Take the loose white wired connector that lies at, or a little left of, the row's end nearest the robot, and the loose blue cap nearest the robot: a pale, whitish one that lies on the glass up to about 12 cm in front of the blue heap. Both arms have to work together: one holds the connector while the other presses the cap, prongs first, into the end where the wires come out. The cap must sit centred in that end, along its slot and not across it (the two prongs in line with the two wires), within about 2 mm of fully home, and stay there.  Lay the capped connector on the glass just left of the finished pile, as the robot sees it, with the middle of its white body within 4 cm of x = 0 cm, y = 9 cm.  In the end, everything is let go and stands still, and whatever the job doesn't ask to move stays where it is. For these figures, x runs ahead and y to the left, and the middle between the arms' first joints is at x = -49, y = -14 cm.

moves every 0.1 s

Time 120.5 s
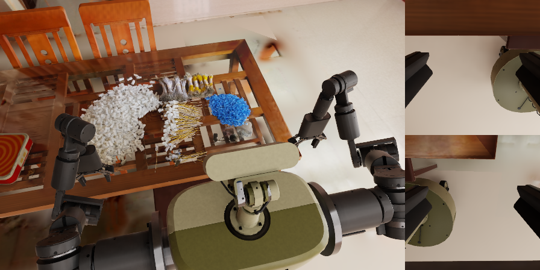C553 R605753415501600497597500523079e638714381 L397752377500600494598501520079e390716336

R493501508502499501500 L507501509501501500500
R485501517504499501500 L515501518
R475501528506498502500 L525502529504502500500
R468501536508497503500e490490509 L533503538505502500500e508489515
R464502539508497503500e488490509 L537503542505503500500e510486518
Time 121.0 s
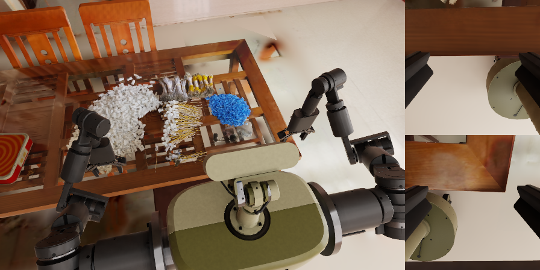C553 R594754428498600507597500526079e633712383 L409754390500600499598501518079e394713341

R463502541509497503500 L537502543505504500500
R463502541509497504500 L538502544505503499500
R462502541509496504500 L538503544505503500500
R462503542510497503500 L537505543506503500500
R462505542511497504500 L538506543507503499500
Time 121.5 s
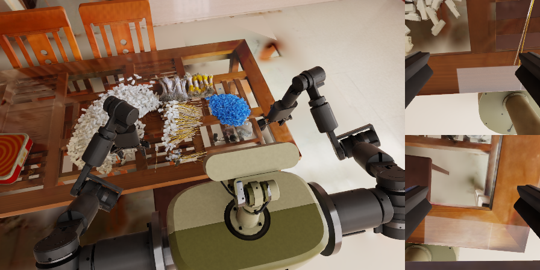C553 R575757451491597524595501532079e622710386 L429757413500600508599499513079e405707351

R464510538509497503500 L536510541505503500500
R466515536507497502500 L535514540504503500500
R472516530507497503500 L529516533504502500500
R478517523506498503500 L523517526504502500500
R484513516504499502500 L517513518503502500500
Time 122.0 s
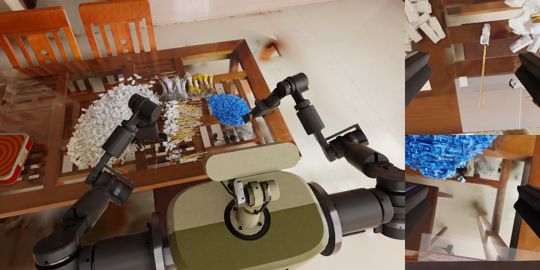C553 R561765468486592537593500536079e614711386 L444766430500599515600498509079e416702356

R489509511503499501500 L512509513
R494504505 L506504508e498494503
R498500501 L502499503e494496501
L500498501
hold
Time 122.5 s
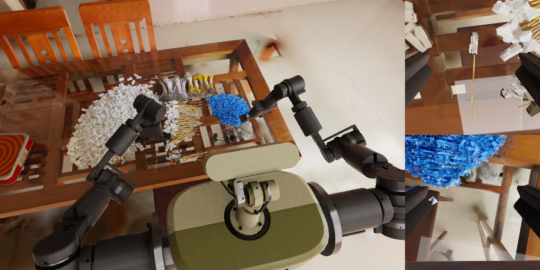C553 R558767470485591538593500537079e613712385 L447768432501599516600498507079e418700357

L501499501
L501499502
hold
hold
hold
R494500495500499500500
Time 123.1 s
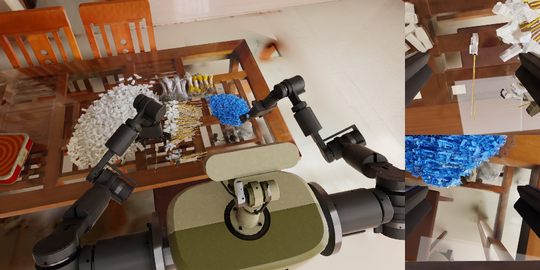C553 R558766469485591538593500537079e612712385 L447768432501599516600498507079e418700357

R488500490500497500500
R481500484500496500500
R477500480500495500500
R478500481500495500500
R481500484500496500500
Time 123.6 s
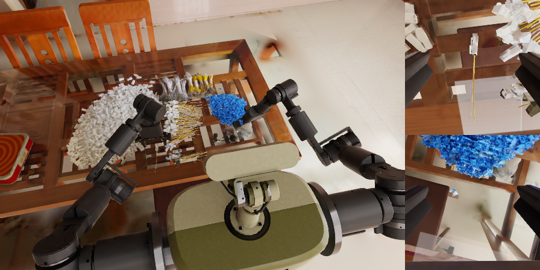C553 R548766461482591537589499545079e610714383 L447768432501599516600498507079e418700357

R486500488500497500500
R490500491500497500500
R495500496
hold
hold
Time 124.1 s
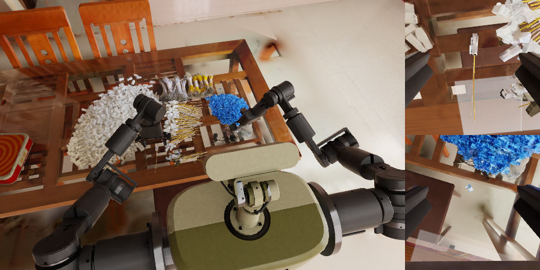C553 R544766458481591537588499547079e608714383 L447768432501599516600498507079e418700357

hold
R499501501500495500460 L500501502499500500460
R498502501500489500460 L500502504498501500460
R497502502499484501460 L499503505497501500460
R497503503499482500470 L500504507496501500473
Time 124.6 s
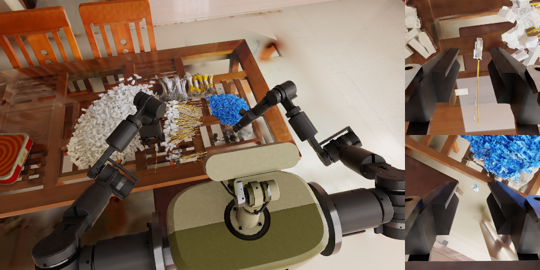C553 R543768458474592531577500564026e610713384 L445769434500599512600500507026e420696359

R498503502500482500490 L499505506497501501493
R498503502500482501500 L501505505498500501500
R498504502500484501500 L502506503e501488504
R497504503500485500500 L501505501e495494502
R498508502500492500500 L500504500
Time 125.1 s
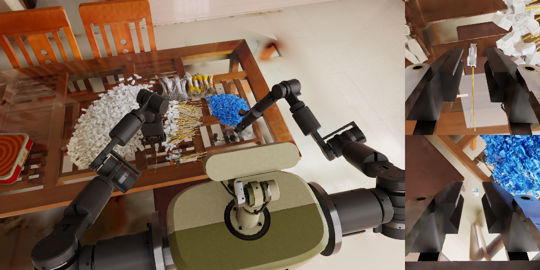C553 R542771459466591522553499585020e613710386 L447772436500600510600500505022e423689362

R499510501 L499504500
R500507500 L500502500
R500502500
hold
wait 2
R500501501 L500501500
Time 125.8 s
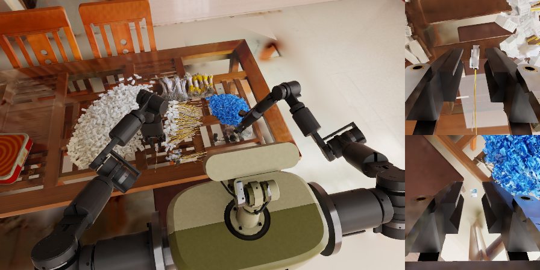C553 R542773459466591522553500585020e613710386 L446772436500600510600500506022e423689362

L499502500
R499501500 L500502500500501500500
R500502500 L500503500
R500502501 L500503500
R499502501 L500502500
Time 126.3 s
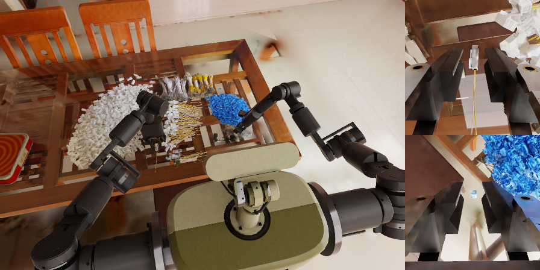C553 R541773459465591522553500585020e613710386 L446773436500600510600500505022e423689362

L500502500
R499501501 L500502500e495497501
R500502501 L500502500e495496501
L500503500
R499501501 L500502500
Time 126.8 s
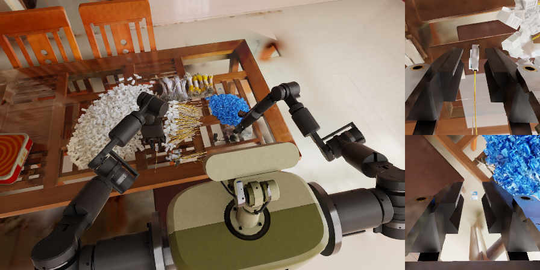C553 R541774460465591522553500585020e612710386 L446775436500600509600500505022e422689362

R499502501 L500502500
R499502501 L500503500
L500502500
R500502500 L500502500
R500502501 L500503500
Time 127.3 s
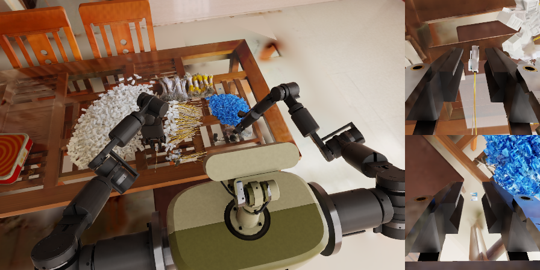C553 R541775460465591522553500585020e612710386 L446776436500600510600500505022e422689362

R499502501 L500503500
R499502501 L500502500
R499502501 L500502500
hold
R500502500
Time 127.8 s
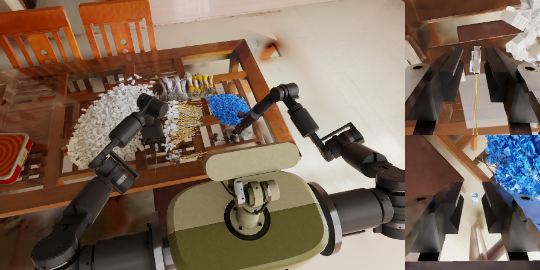C553 R540776460465591522553500585020e611710386 L446777436500600510600500505022e422689362

R500503500
R500503500
R500502500
R500502500
R500503500
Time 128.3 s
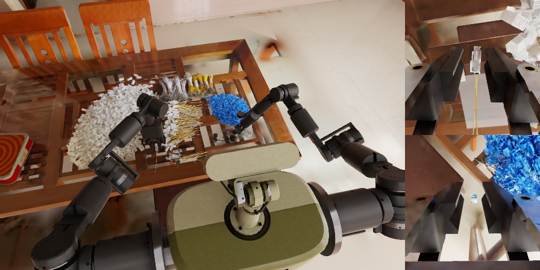C553 R540776460465591522553500585020e611711386 L446777436500600510600500505022e422689362

R500503500
R500503500
R501503500
R500500500
R500500500
R501501499
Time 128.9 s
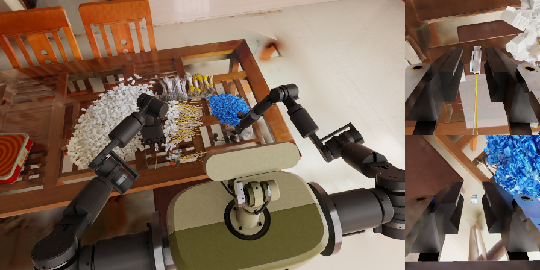C553 R540776460465591522553500585020e611711386 L446777436500600510600500505022e422689362

R501499499
hold
hold
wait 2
R500500500500500500494 L500500500500500500494
R500500500500500500494 L500500500500500500494
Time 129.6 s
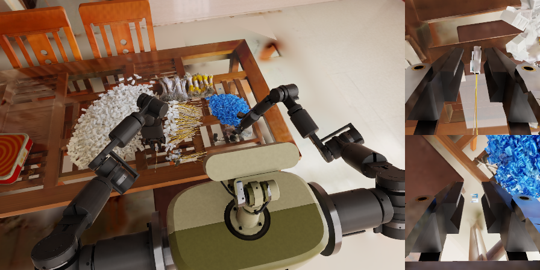C553 R540776460465591522553500585016e611711385 L446777436500600510600500505018e422689362

R500500500500500500490 L500500500500500500489
R500500500500500500493 L500500500500500500491
R500500500500500500494 L500500500500500500492
L500500500500500500495
L500500500500500500495
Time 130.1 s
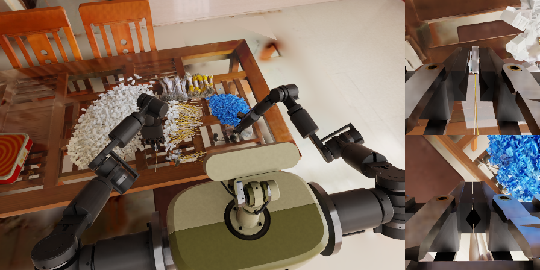C553 R540776460465591522553500585000e611711385 L446777436500600510600500505009e422689362

L500500500500500500495
L500500500500500500504
hold
hold
R502497497500506500500 L500489499
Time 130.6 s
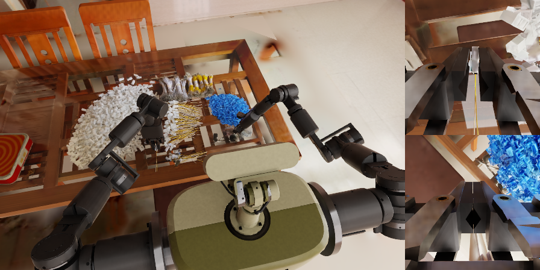C553 R540776460465591523555500584000e611712385 L446776436500600510600500505009e422689362

R503492493500511500500 L500477498
R505495492500519500500 L505467498
R506499493500526500500 L511461498
R506500492501526499500 L520470498504501491500
R506501492500527499500 L527481498507501483500
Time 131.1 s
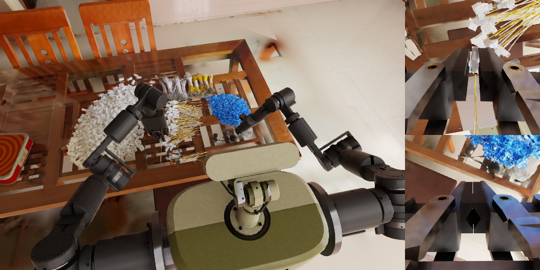C553 R544775456478591535585500552000e610718380 L454759436509599514599490503009e417689361

R506501492500527499500 L531489497507501481500
R506500492500527500500 L535492497506501481500
R506500491500527500500 L537491497507501481500
R505500491500527499500 L539491497507501481500
R505500492500526499500 L538492497507501481500
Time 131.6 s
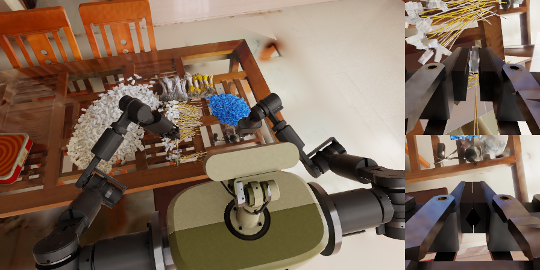C553 R547775452500591541600500501000e599721375 L474754434543586526590456498009e409705353

R505500493501526500500 L539491497507501481500
R504502493501517500500 L536492496506501482500
R502506493500506499500 L532493497506501484500
R502504496499502500518 L524495498504501489500
R500501499500500500518 L517497498503500492500
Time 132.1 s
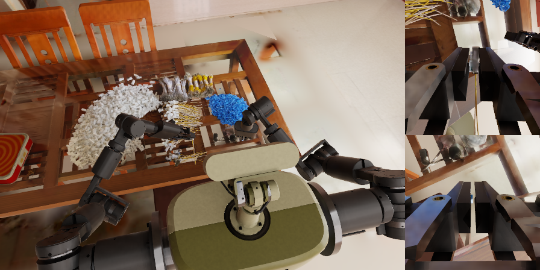C553 R549776449509591540598500479009e593721373 L489750433565568533574433491009e409718344

R500500500500500500514 L508498500502500496500
L502500500
R500492500499498500500
R501485500498495499500
R501489500494482499500
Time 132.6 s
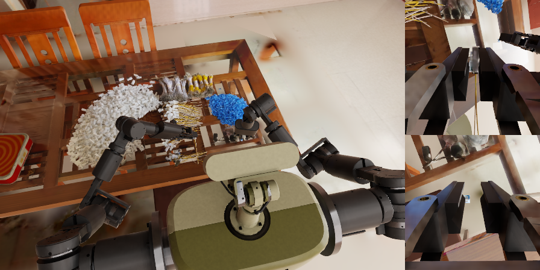C553 R548773448506592538599498489017e594719375 L491750433567566534572431490009e409719342

R501496499490469499500
R502499499489467499500
R502500498489467499500
R502499499490467498500
R502499500490467497500
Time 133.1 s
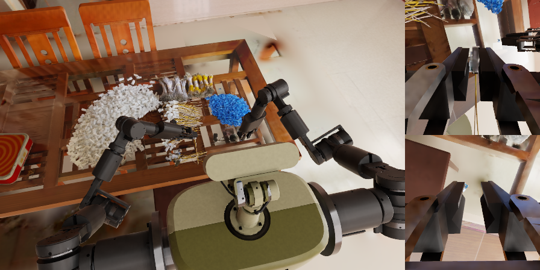C553 R550773447492598516585498552017e602710384 L491750433567566534572431490009e409719342

R502499499492467495500
R502499499494467493500
R502498500495467493500
R501498499495467493500
R501500499496471493500
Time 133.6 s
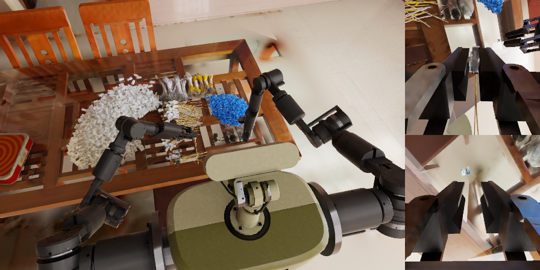C553 R552773446500600501536499593017e597696391 L491750433567566534572431490009e409719342

R500501500496477495500
R500506500498488497500
R500511500
R499507500
hold
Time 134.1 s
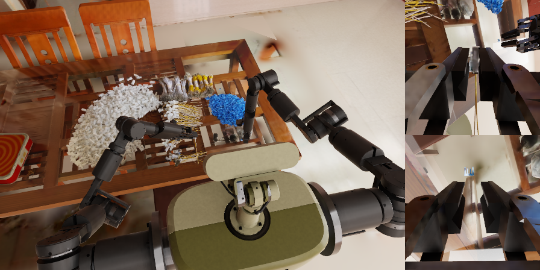C553 R552776446504600499521500598017e592690392 L491750433567566534572431490009e409719342

hold
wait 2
R499501500
R498501499
R498501500
hold
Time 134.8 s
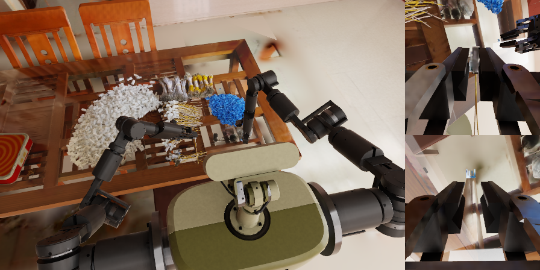C553 R551777446504600499521500598017e591690392 L491750433567566534572431490009e409719342

R499501500
R498501499
R497501499
R498501500
R499502500
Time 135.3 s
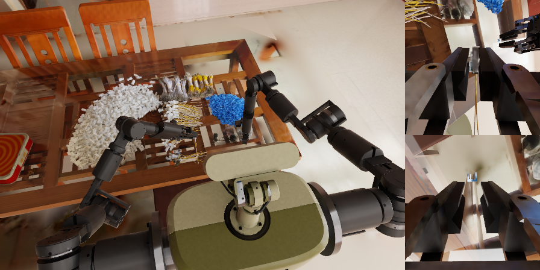C553 R550777446504600499521500598017e590690391 L491750433567566534572431490009e409719342

hold
R500502500
R500502500
R500500500
R500500500
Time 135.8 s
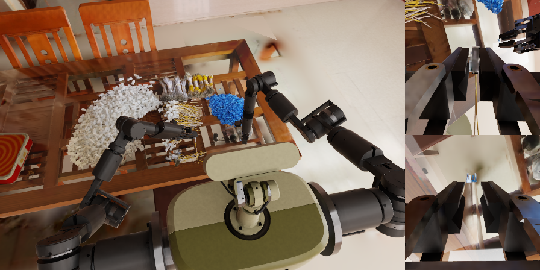C553 R550777446504600499521500598017e590690391 L491750433567566534572431490009e409719342

hold
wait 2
R499499500
R498499500
R498499500
R498499500
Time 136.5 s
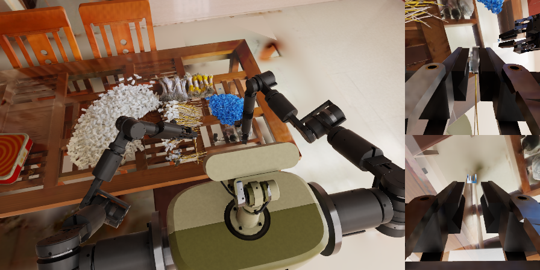C553 R550778446504600499521500598017e590689391 L491750433567566534572431490009e409719342

R498501500
R499502500
hold
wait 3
R499499500
R498498500
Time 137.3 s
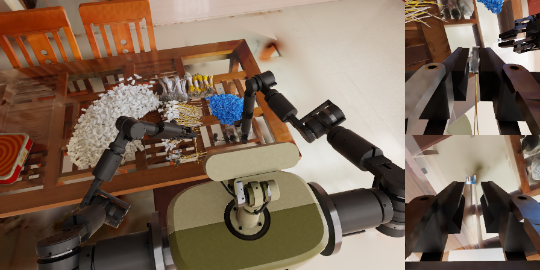C553 R550777446504600499521500598017e589689391 L491750433567566534572431490009e409719342

R498499499
R498499499
R498501500
R499502500
hold
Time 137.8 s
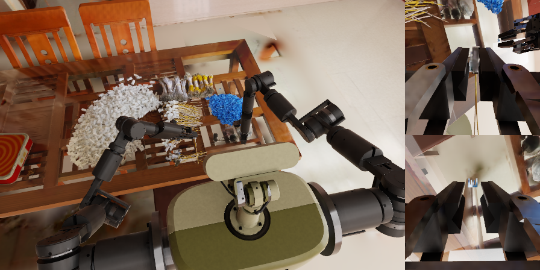C553 R549778446504600499521500598017e588688391 L491750433567566534572431490009e409719342

hold
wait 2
R499500500500500500494
R500500500500500500494
R500500501500500500492
R499500501500500500494
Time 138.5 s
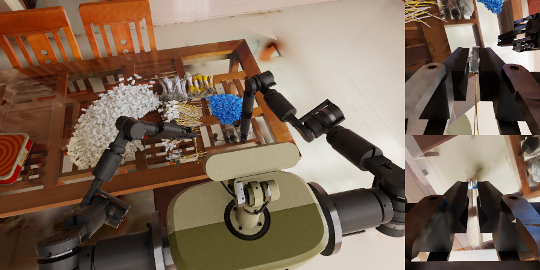C553 R549777446504600499521500598008e588688391 L491750433567566534572431490009e409719342

R500499500500500500495
R500500500500500500495
R500500499500500500495
R499499500500500500495
R500500500500500500504
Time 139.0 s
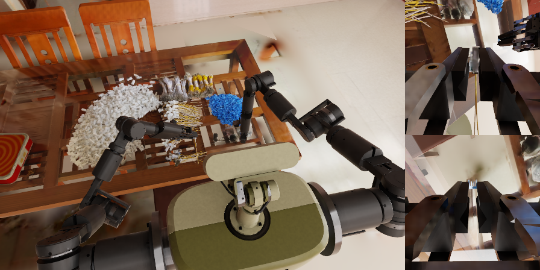C553 R549777446504600499521500598007e588688391 L491750433567566534572431490009e409719342

hold
R498490499
R497479500
R492475496499503503500
R486474493499506505500
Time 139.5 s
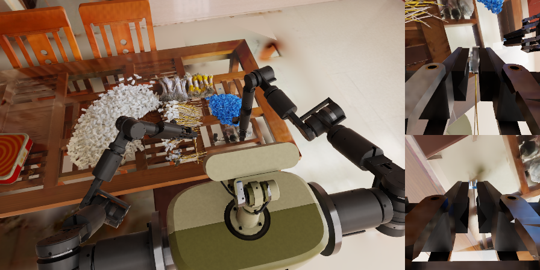C553 R546769445501600499524501597007e589688392 L491750433567566534572431490009e409719342

R483481491497510508500
R481487490496514511500
R481489488496515511500
R479490487496514511500
R478490487496514511500
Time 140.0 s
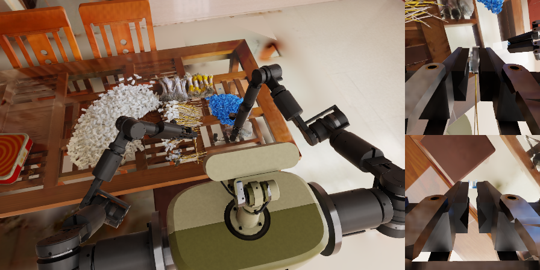C553 R534762439480598494547515587007e594695391 L491750433567566534572431490009e409719342

R479491487496514511500
R479491487496514512500
R479491486496515512500
R479490486496514511500
R478490487496514511500
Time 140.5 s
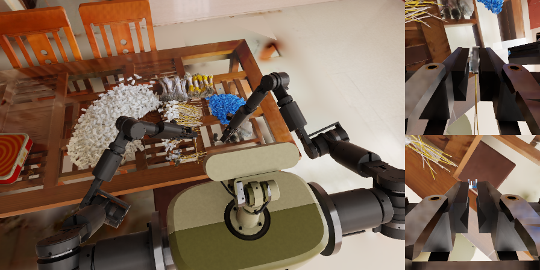C553 R522756432458591496565533569007e597708385 L491750433567566534572431490009e409719342

R478490487496514511500
R478491486496514512500
R478491486496514512500
R479490487496514511500
R479490487496515511500
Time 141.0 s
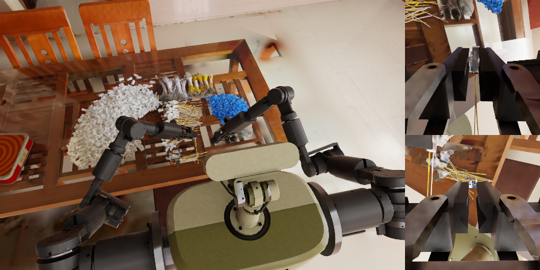C553 R511750425439579505572553545007e596721374 L491750433567566534572431490009e409719342

R478490487496515511500
R478491487496514512500
R480493489497514512500
R479500495498509507500
R478507500499504503500
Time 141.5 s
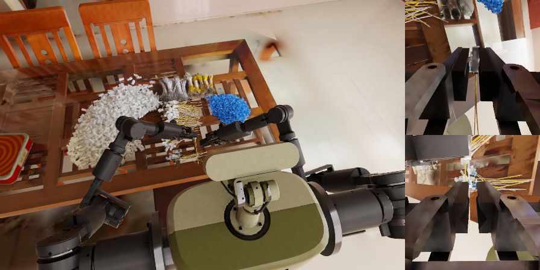C553 R499747421428567516569568526007e592731360 L491750433567566534572431490009e409719342

R483507502
R489507503
R495504502
Re504500503
Re505500503
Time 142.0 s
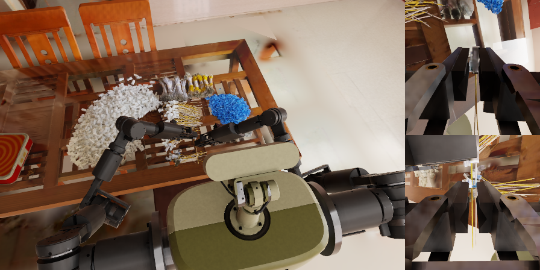C553 R494750422427567516568569525007e590730359 L491750433567566534572431490009e409719342

hold
hold
hold
R508494498
R516487496
R524496501498500493500
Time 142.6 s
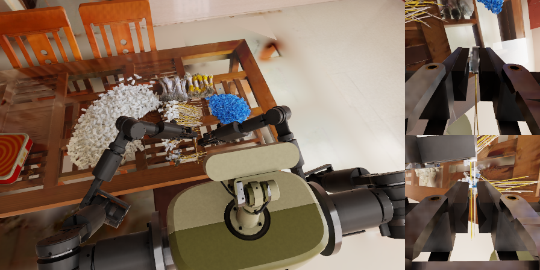C553 R499747421429568515570567525007e592729362 L491750433567566534572431490009e409719342

R530507507496500485500
R531514513496499481500
R531519516495499479500
R531520517495500478500
R531519517495499478500
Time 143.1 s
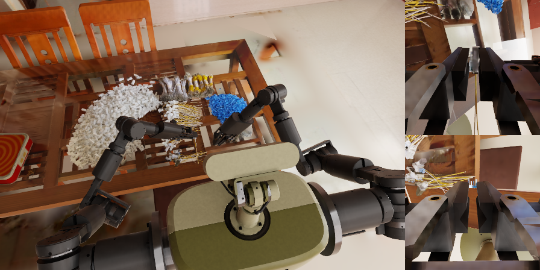C553 R516757428459591507590539520007e590715377 L491750433567566534572431490009e409719342

R531520516495499478500
R531519516496499479500
R530520514495500479500
R528519515495500478500
R520521509497499486500
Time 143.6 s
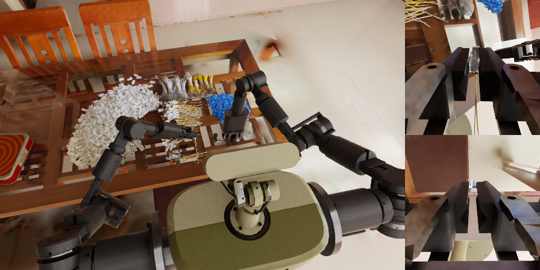C553 R532769435496600498598504519007e581695386 L491750433567566534572431490009e409719342

R513525502499500494500
R505521499
R502515499e502501500
R501509499e503499501
R501505498
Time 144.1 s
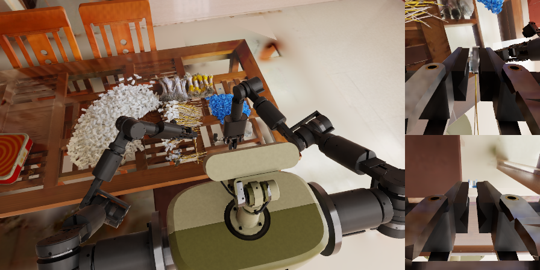C553 R534777435500600497598500519007e581694386 L491750433567566534572431490009e409719342

R501502500500500499514
R500500501500500500512
R500499501500500500509
hold
hold
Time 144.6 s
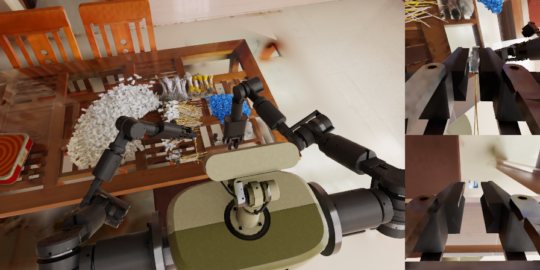C553 R535777435501600497598500519017e581694386 L491750433567566534572431490009e409719342

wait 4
R500501499
R501501499
hold
R500501499
hold
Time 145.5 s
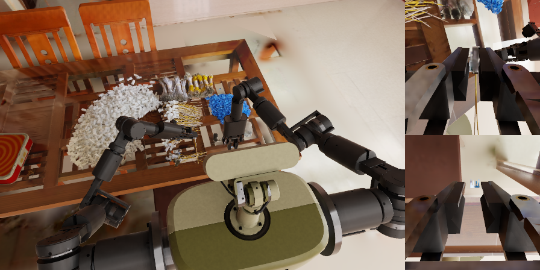C553 R534777435501600497598500519017e581694386 L491750433567566534572431490009e409719342

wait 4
R501499499
R501499499
R501500499
R501501499
R501502500
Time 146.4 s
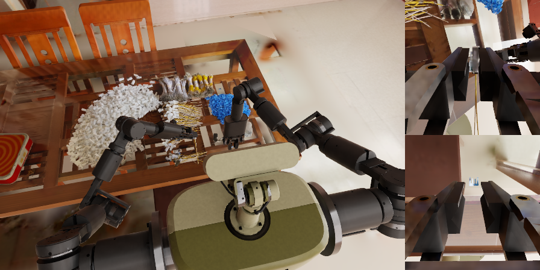C553 R535777434501600497598500519017e581695385 L491750433567566534572431490009e409719342

hold
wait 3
R500500500500500500494
R500500500500500500494
R500500500500500500492
R500500500500500500494
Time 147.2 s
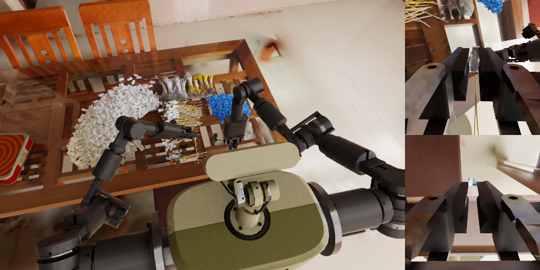C553 R534777434500600497598500519008e581695386 L491750433567566534572431490009e409719342

R500500500500500500495
R500500500500500500495
R500500500500500500495
R500500500500500500495
R500500500500500500504
hold
R499490499
R497479499
R491473497501500504500
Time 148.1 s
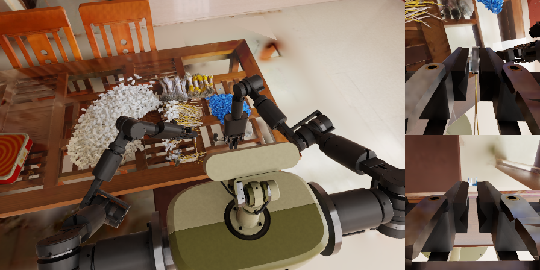C553 R534772434500600497598501519008e582696386 L491750433567566534572431490009e409719342

R485470495502500508500
R479476491503500513500
R477482488504501518500
R475483488505501519500
R475484488505500518500
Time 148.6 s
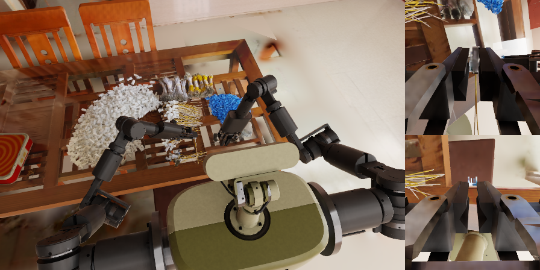C553 R521759429471596505594527520008e590709381 L491750433567566534572431490009e409719342

R475484488504500519500
R474483487504501519500
R474483487504501519500
R474484487504500519500
R475484488505501519500
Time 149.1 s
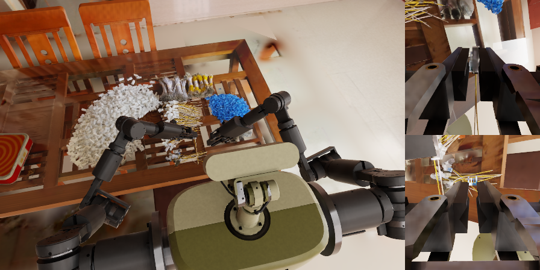C553 R506749422439578513579557523008e595724371 L491750433567566534572431490009e409719342

R476486489505501519500
R476496495502500512500e504515482
R477504500501500506500
R482506503
R488508504
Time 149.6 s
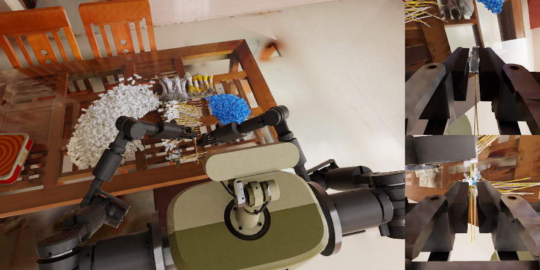C553 R496749422427567516568569525008e596730363 L491750433567566534572431490009e409719342

R495504503
hold
hold
hold
R497502500
R495503500
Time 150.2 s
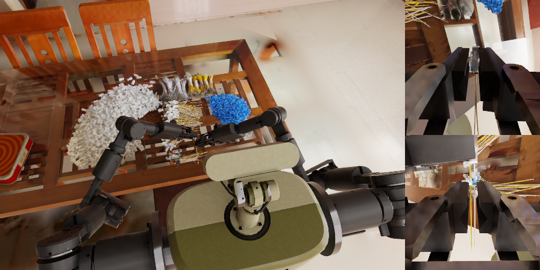C553 R494750422427567516568569525008e595730363 L491750433567566534572431490009e409719342

R495504501
R494505502
R496503503
R498500504
R498499505
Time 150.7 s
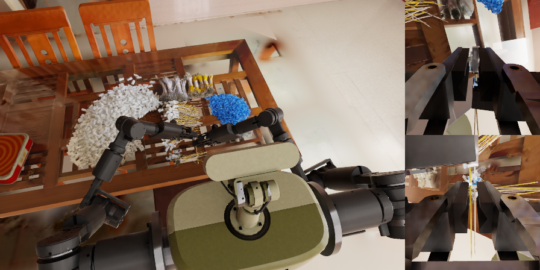C553 R492752423427567516568569525008e594730363 L491750433567566534572431490009e409719342

R499499505
R500499505
R499499505
R499498505
R499498505
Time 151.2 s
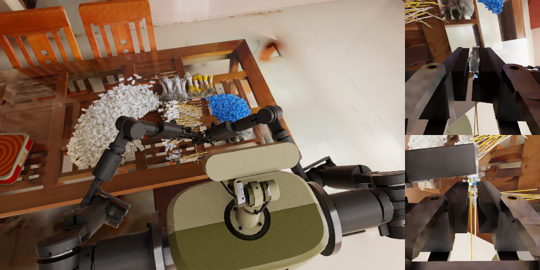C553 R491751426427567516568568525008e593728365 L491750433567566534572432490009e409719342

R500498505
R500498506
R499499506
R499499505
R500499504
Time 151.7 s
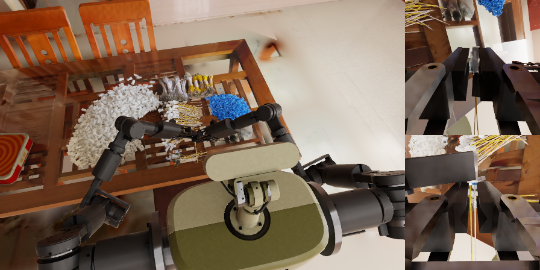C553 R491751428427567515568569525008e592727366 L490749434567566535572431491009e409719342

hold
R500500499
R500500497
R501501498
hold
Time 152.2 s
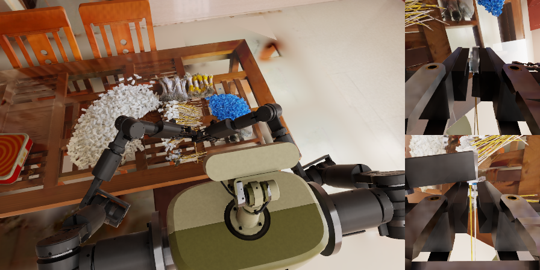C553 R491751428427567516568569525008e592727366 L490749434567566535572431491009e409719343

hold
hold
R500499500500500500517
R500500499500500500517
R500501499500500500514
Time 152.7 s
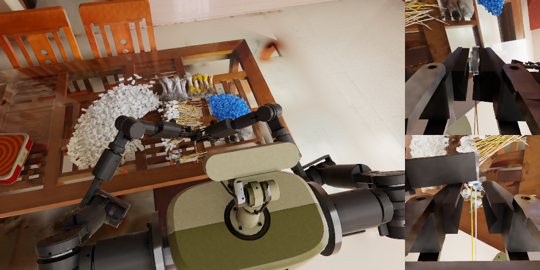C553 R491750428427566516568569525021e593727366 L490749434567566535572431491009e409719343

R500501498
R507493495
R515487493
R524487491500501496540
R530487491500503493540
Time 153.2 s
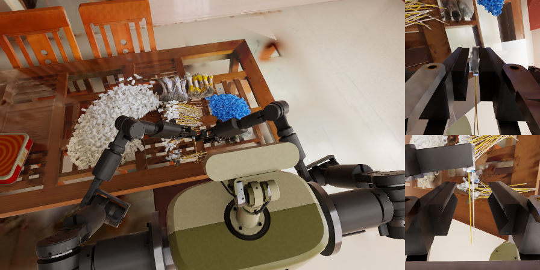C553 R499746424430569517571566524042e595727367 L490749434567566535572431491009e409719343

R532493494501504488540 L492502497499501504500
R533497498502506483526 L484504494498502507500
R533498499502506482514 L476506490497504512500
R533498499502506482506 L468508487496504516500
R533497499501506482500 L464508487497505517500
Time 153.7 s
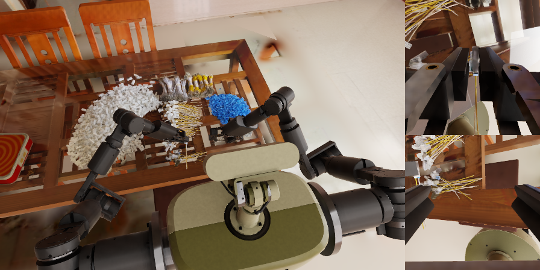C553 R517744423457587525590540515076e595720375 L480753428555579526583446489009e405713347

R534497499501506482500 L463509486496505518500
R533497498502506483500 L464509486496505518500
R533497498502506482500 L464508487497505517500
R530497499501506484500 L463509486496505517500
R526498499501505486500 L464509486496505517500
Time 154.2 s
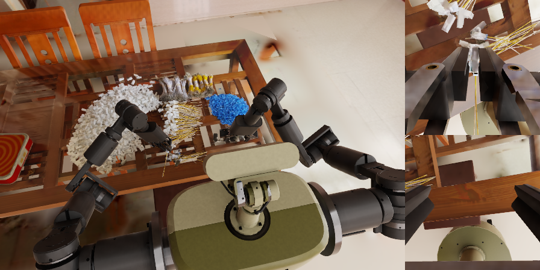C553 R535743422489595530599509505076e591710381 L460758420528595516595475482009e402704352

R519499499501503489500 L466509487496505518500
R513498499501502493500 L468510488496505518500
R507499499500502497500e503494505 L472516489497504513500
Re504495504 L475521490498503509500
L483526493499501505500e500518491
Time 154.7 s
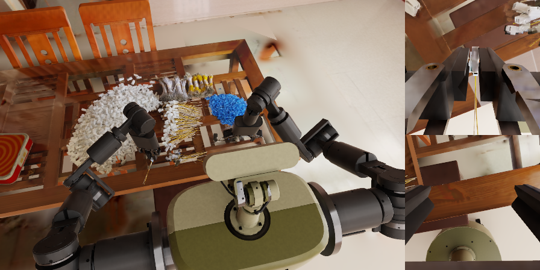C553 R539743422499595531600500502076e590707383 L445766414504599510597498476009e401701353

L491528496e502522488
L494523496
L497516497
L499509499
L499505500
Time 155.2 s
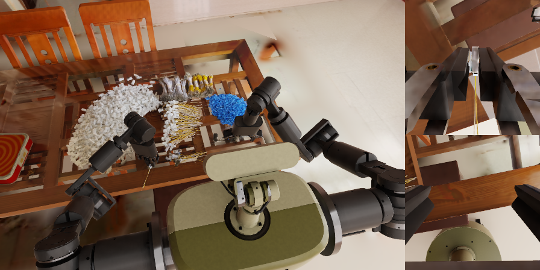C553 R539743422499595531600500502076e590707383 L443775413503600509597499476009e401708349

L500503501
L500502500e505506498
Le505506498
hold
hold
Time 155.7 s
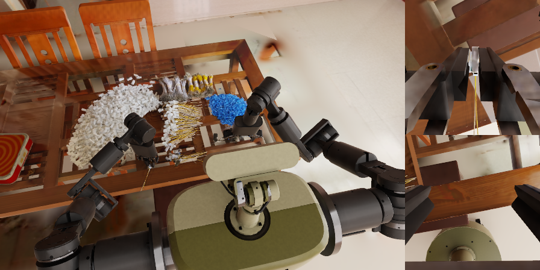C553 R539743422499595531600500502076e590707383 L442777413503600509597499476009e402709348

hold
L500500500500500500518
L500501500500500500518
L500500500500500500514
hold
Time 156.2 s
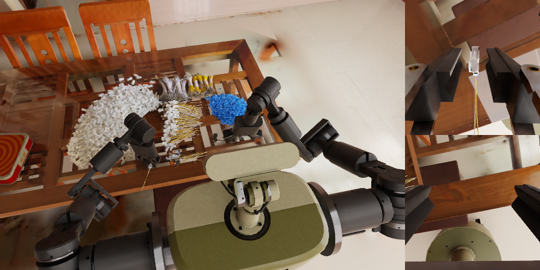C553 R539743422499595531600500502076e590707383 L442777413503600509597499476025e402709349

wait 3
L500499500
L500497500
L500489500
L500482500
L498472495500500500540
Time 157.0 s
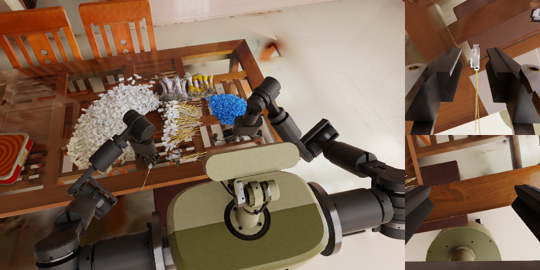C553 R539743422499595531600500502076e590707383 L442771412503600509597500476031e402708350

L497466489500500500540
L496469486500500500540
L495474484500500500522
L496481488500500500510
L497486491
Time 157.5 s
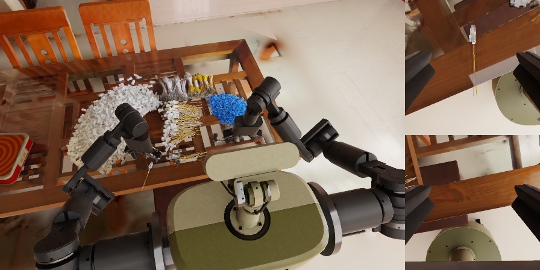C553 R539743422499595531600500502076e590707383 L441757406503599509597499475076e399705350

L498492495
hold
hold
hold
hold
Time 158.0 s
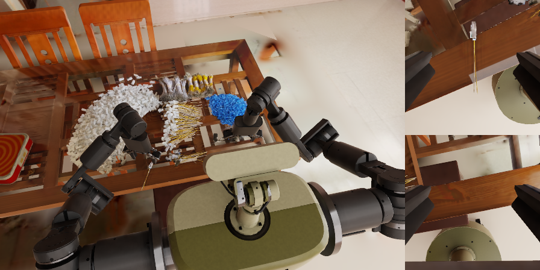C553 R539743422499595531600500502076e590707383 L440755405503599510597499475076e399704350

hold
hold
hold
hold
hold
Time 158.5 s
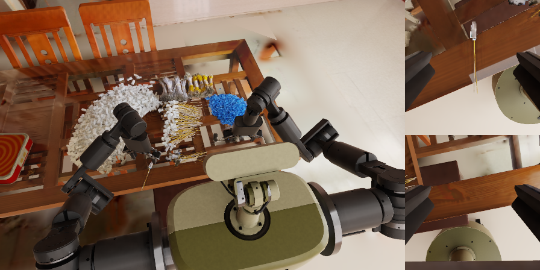C553 R539743422499595531600500502076e590707383 L440755405503599510597499475076e399704350

hold
hold
hold
hold
hold
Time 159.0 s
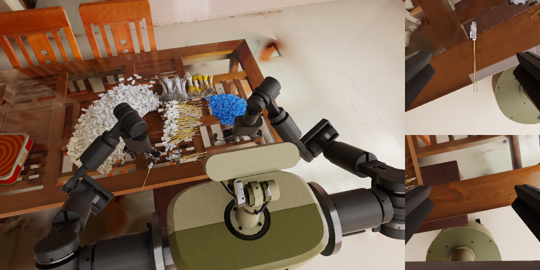C553 R539743422499595531600500502076e590707383 L440755405503599510597499475076e399704350

done
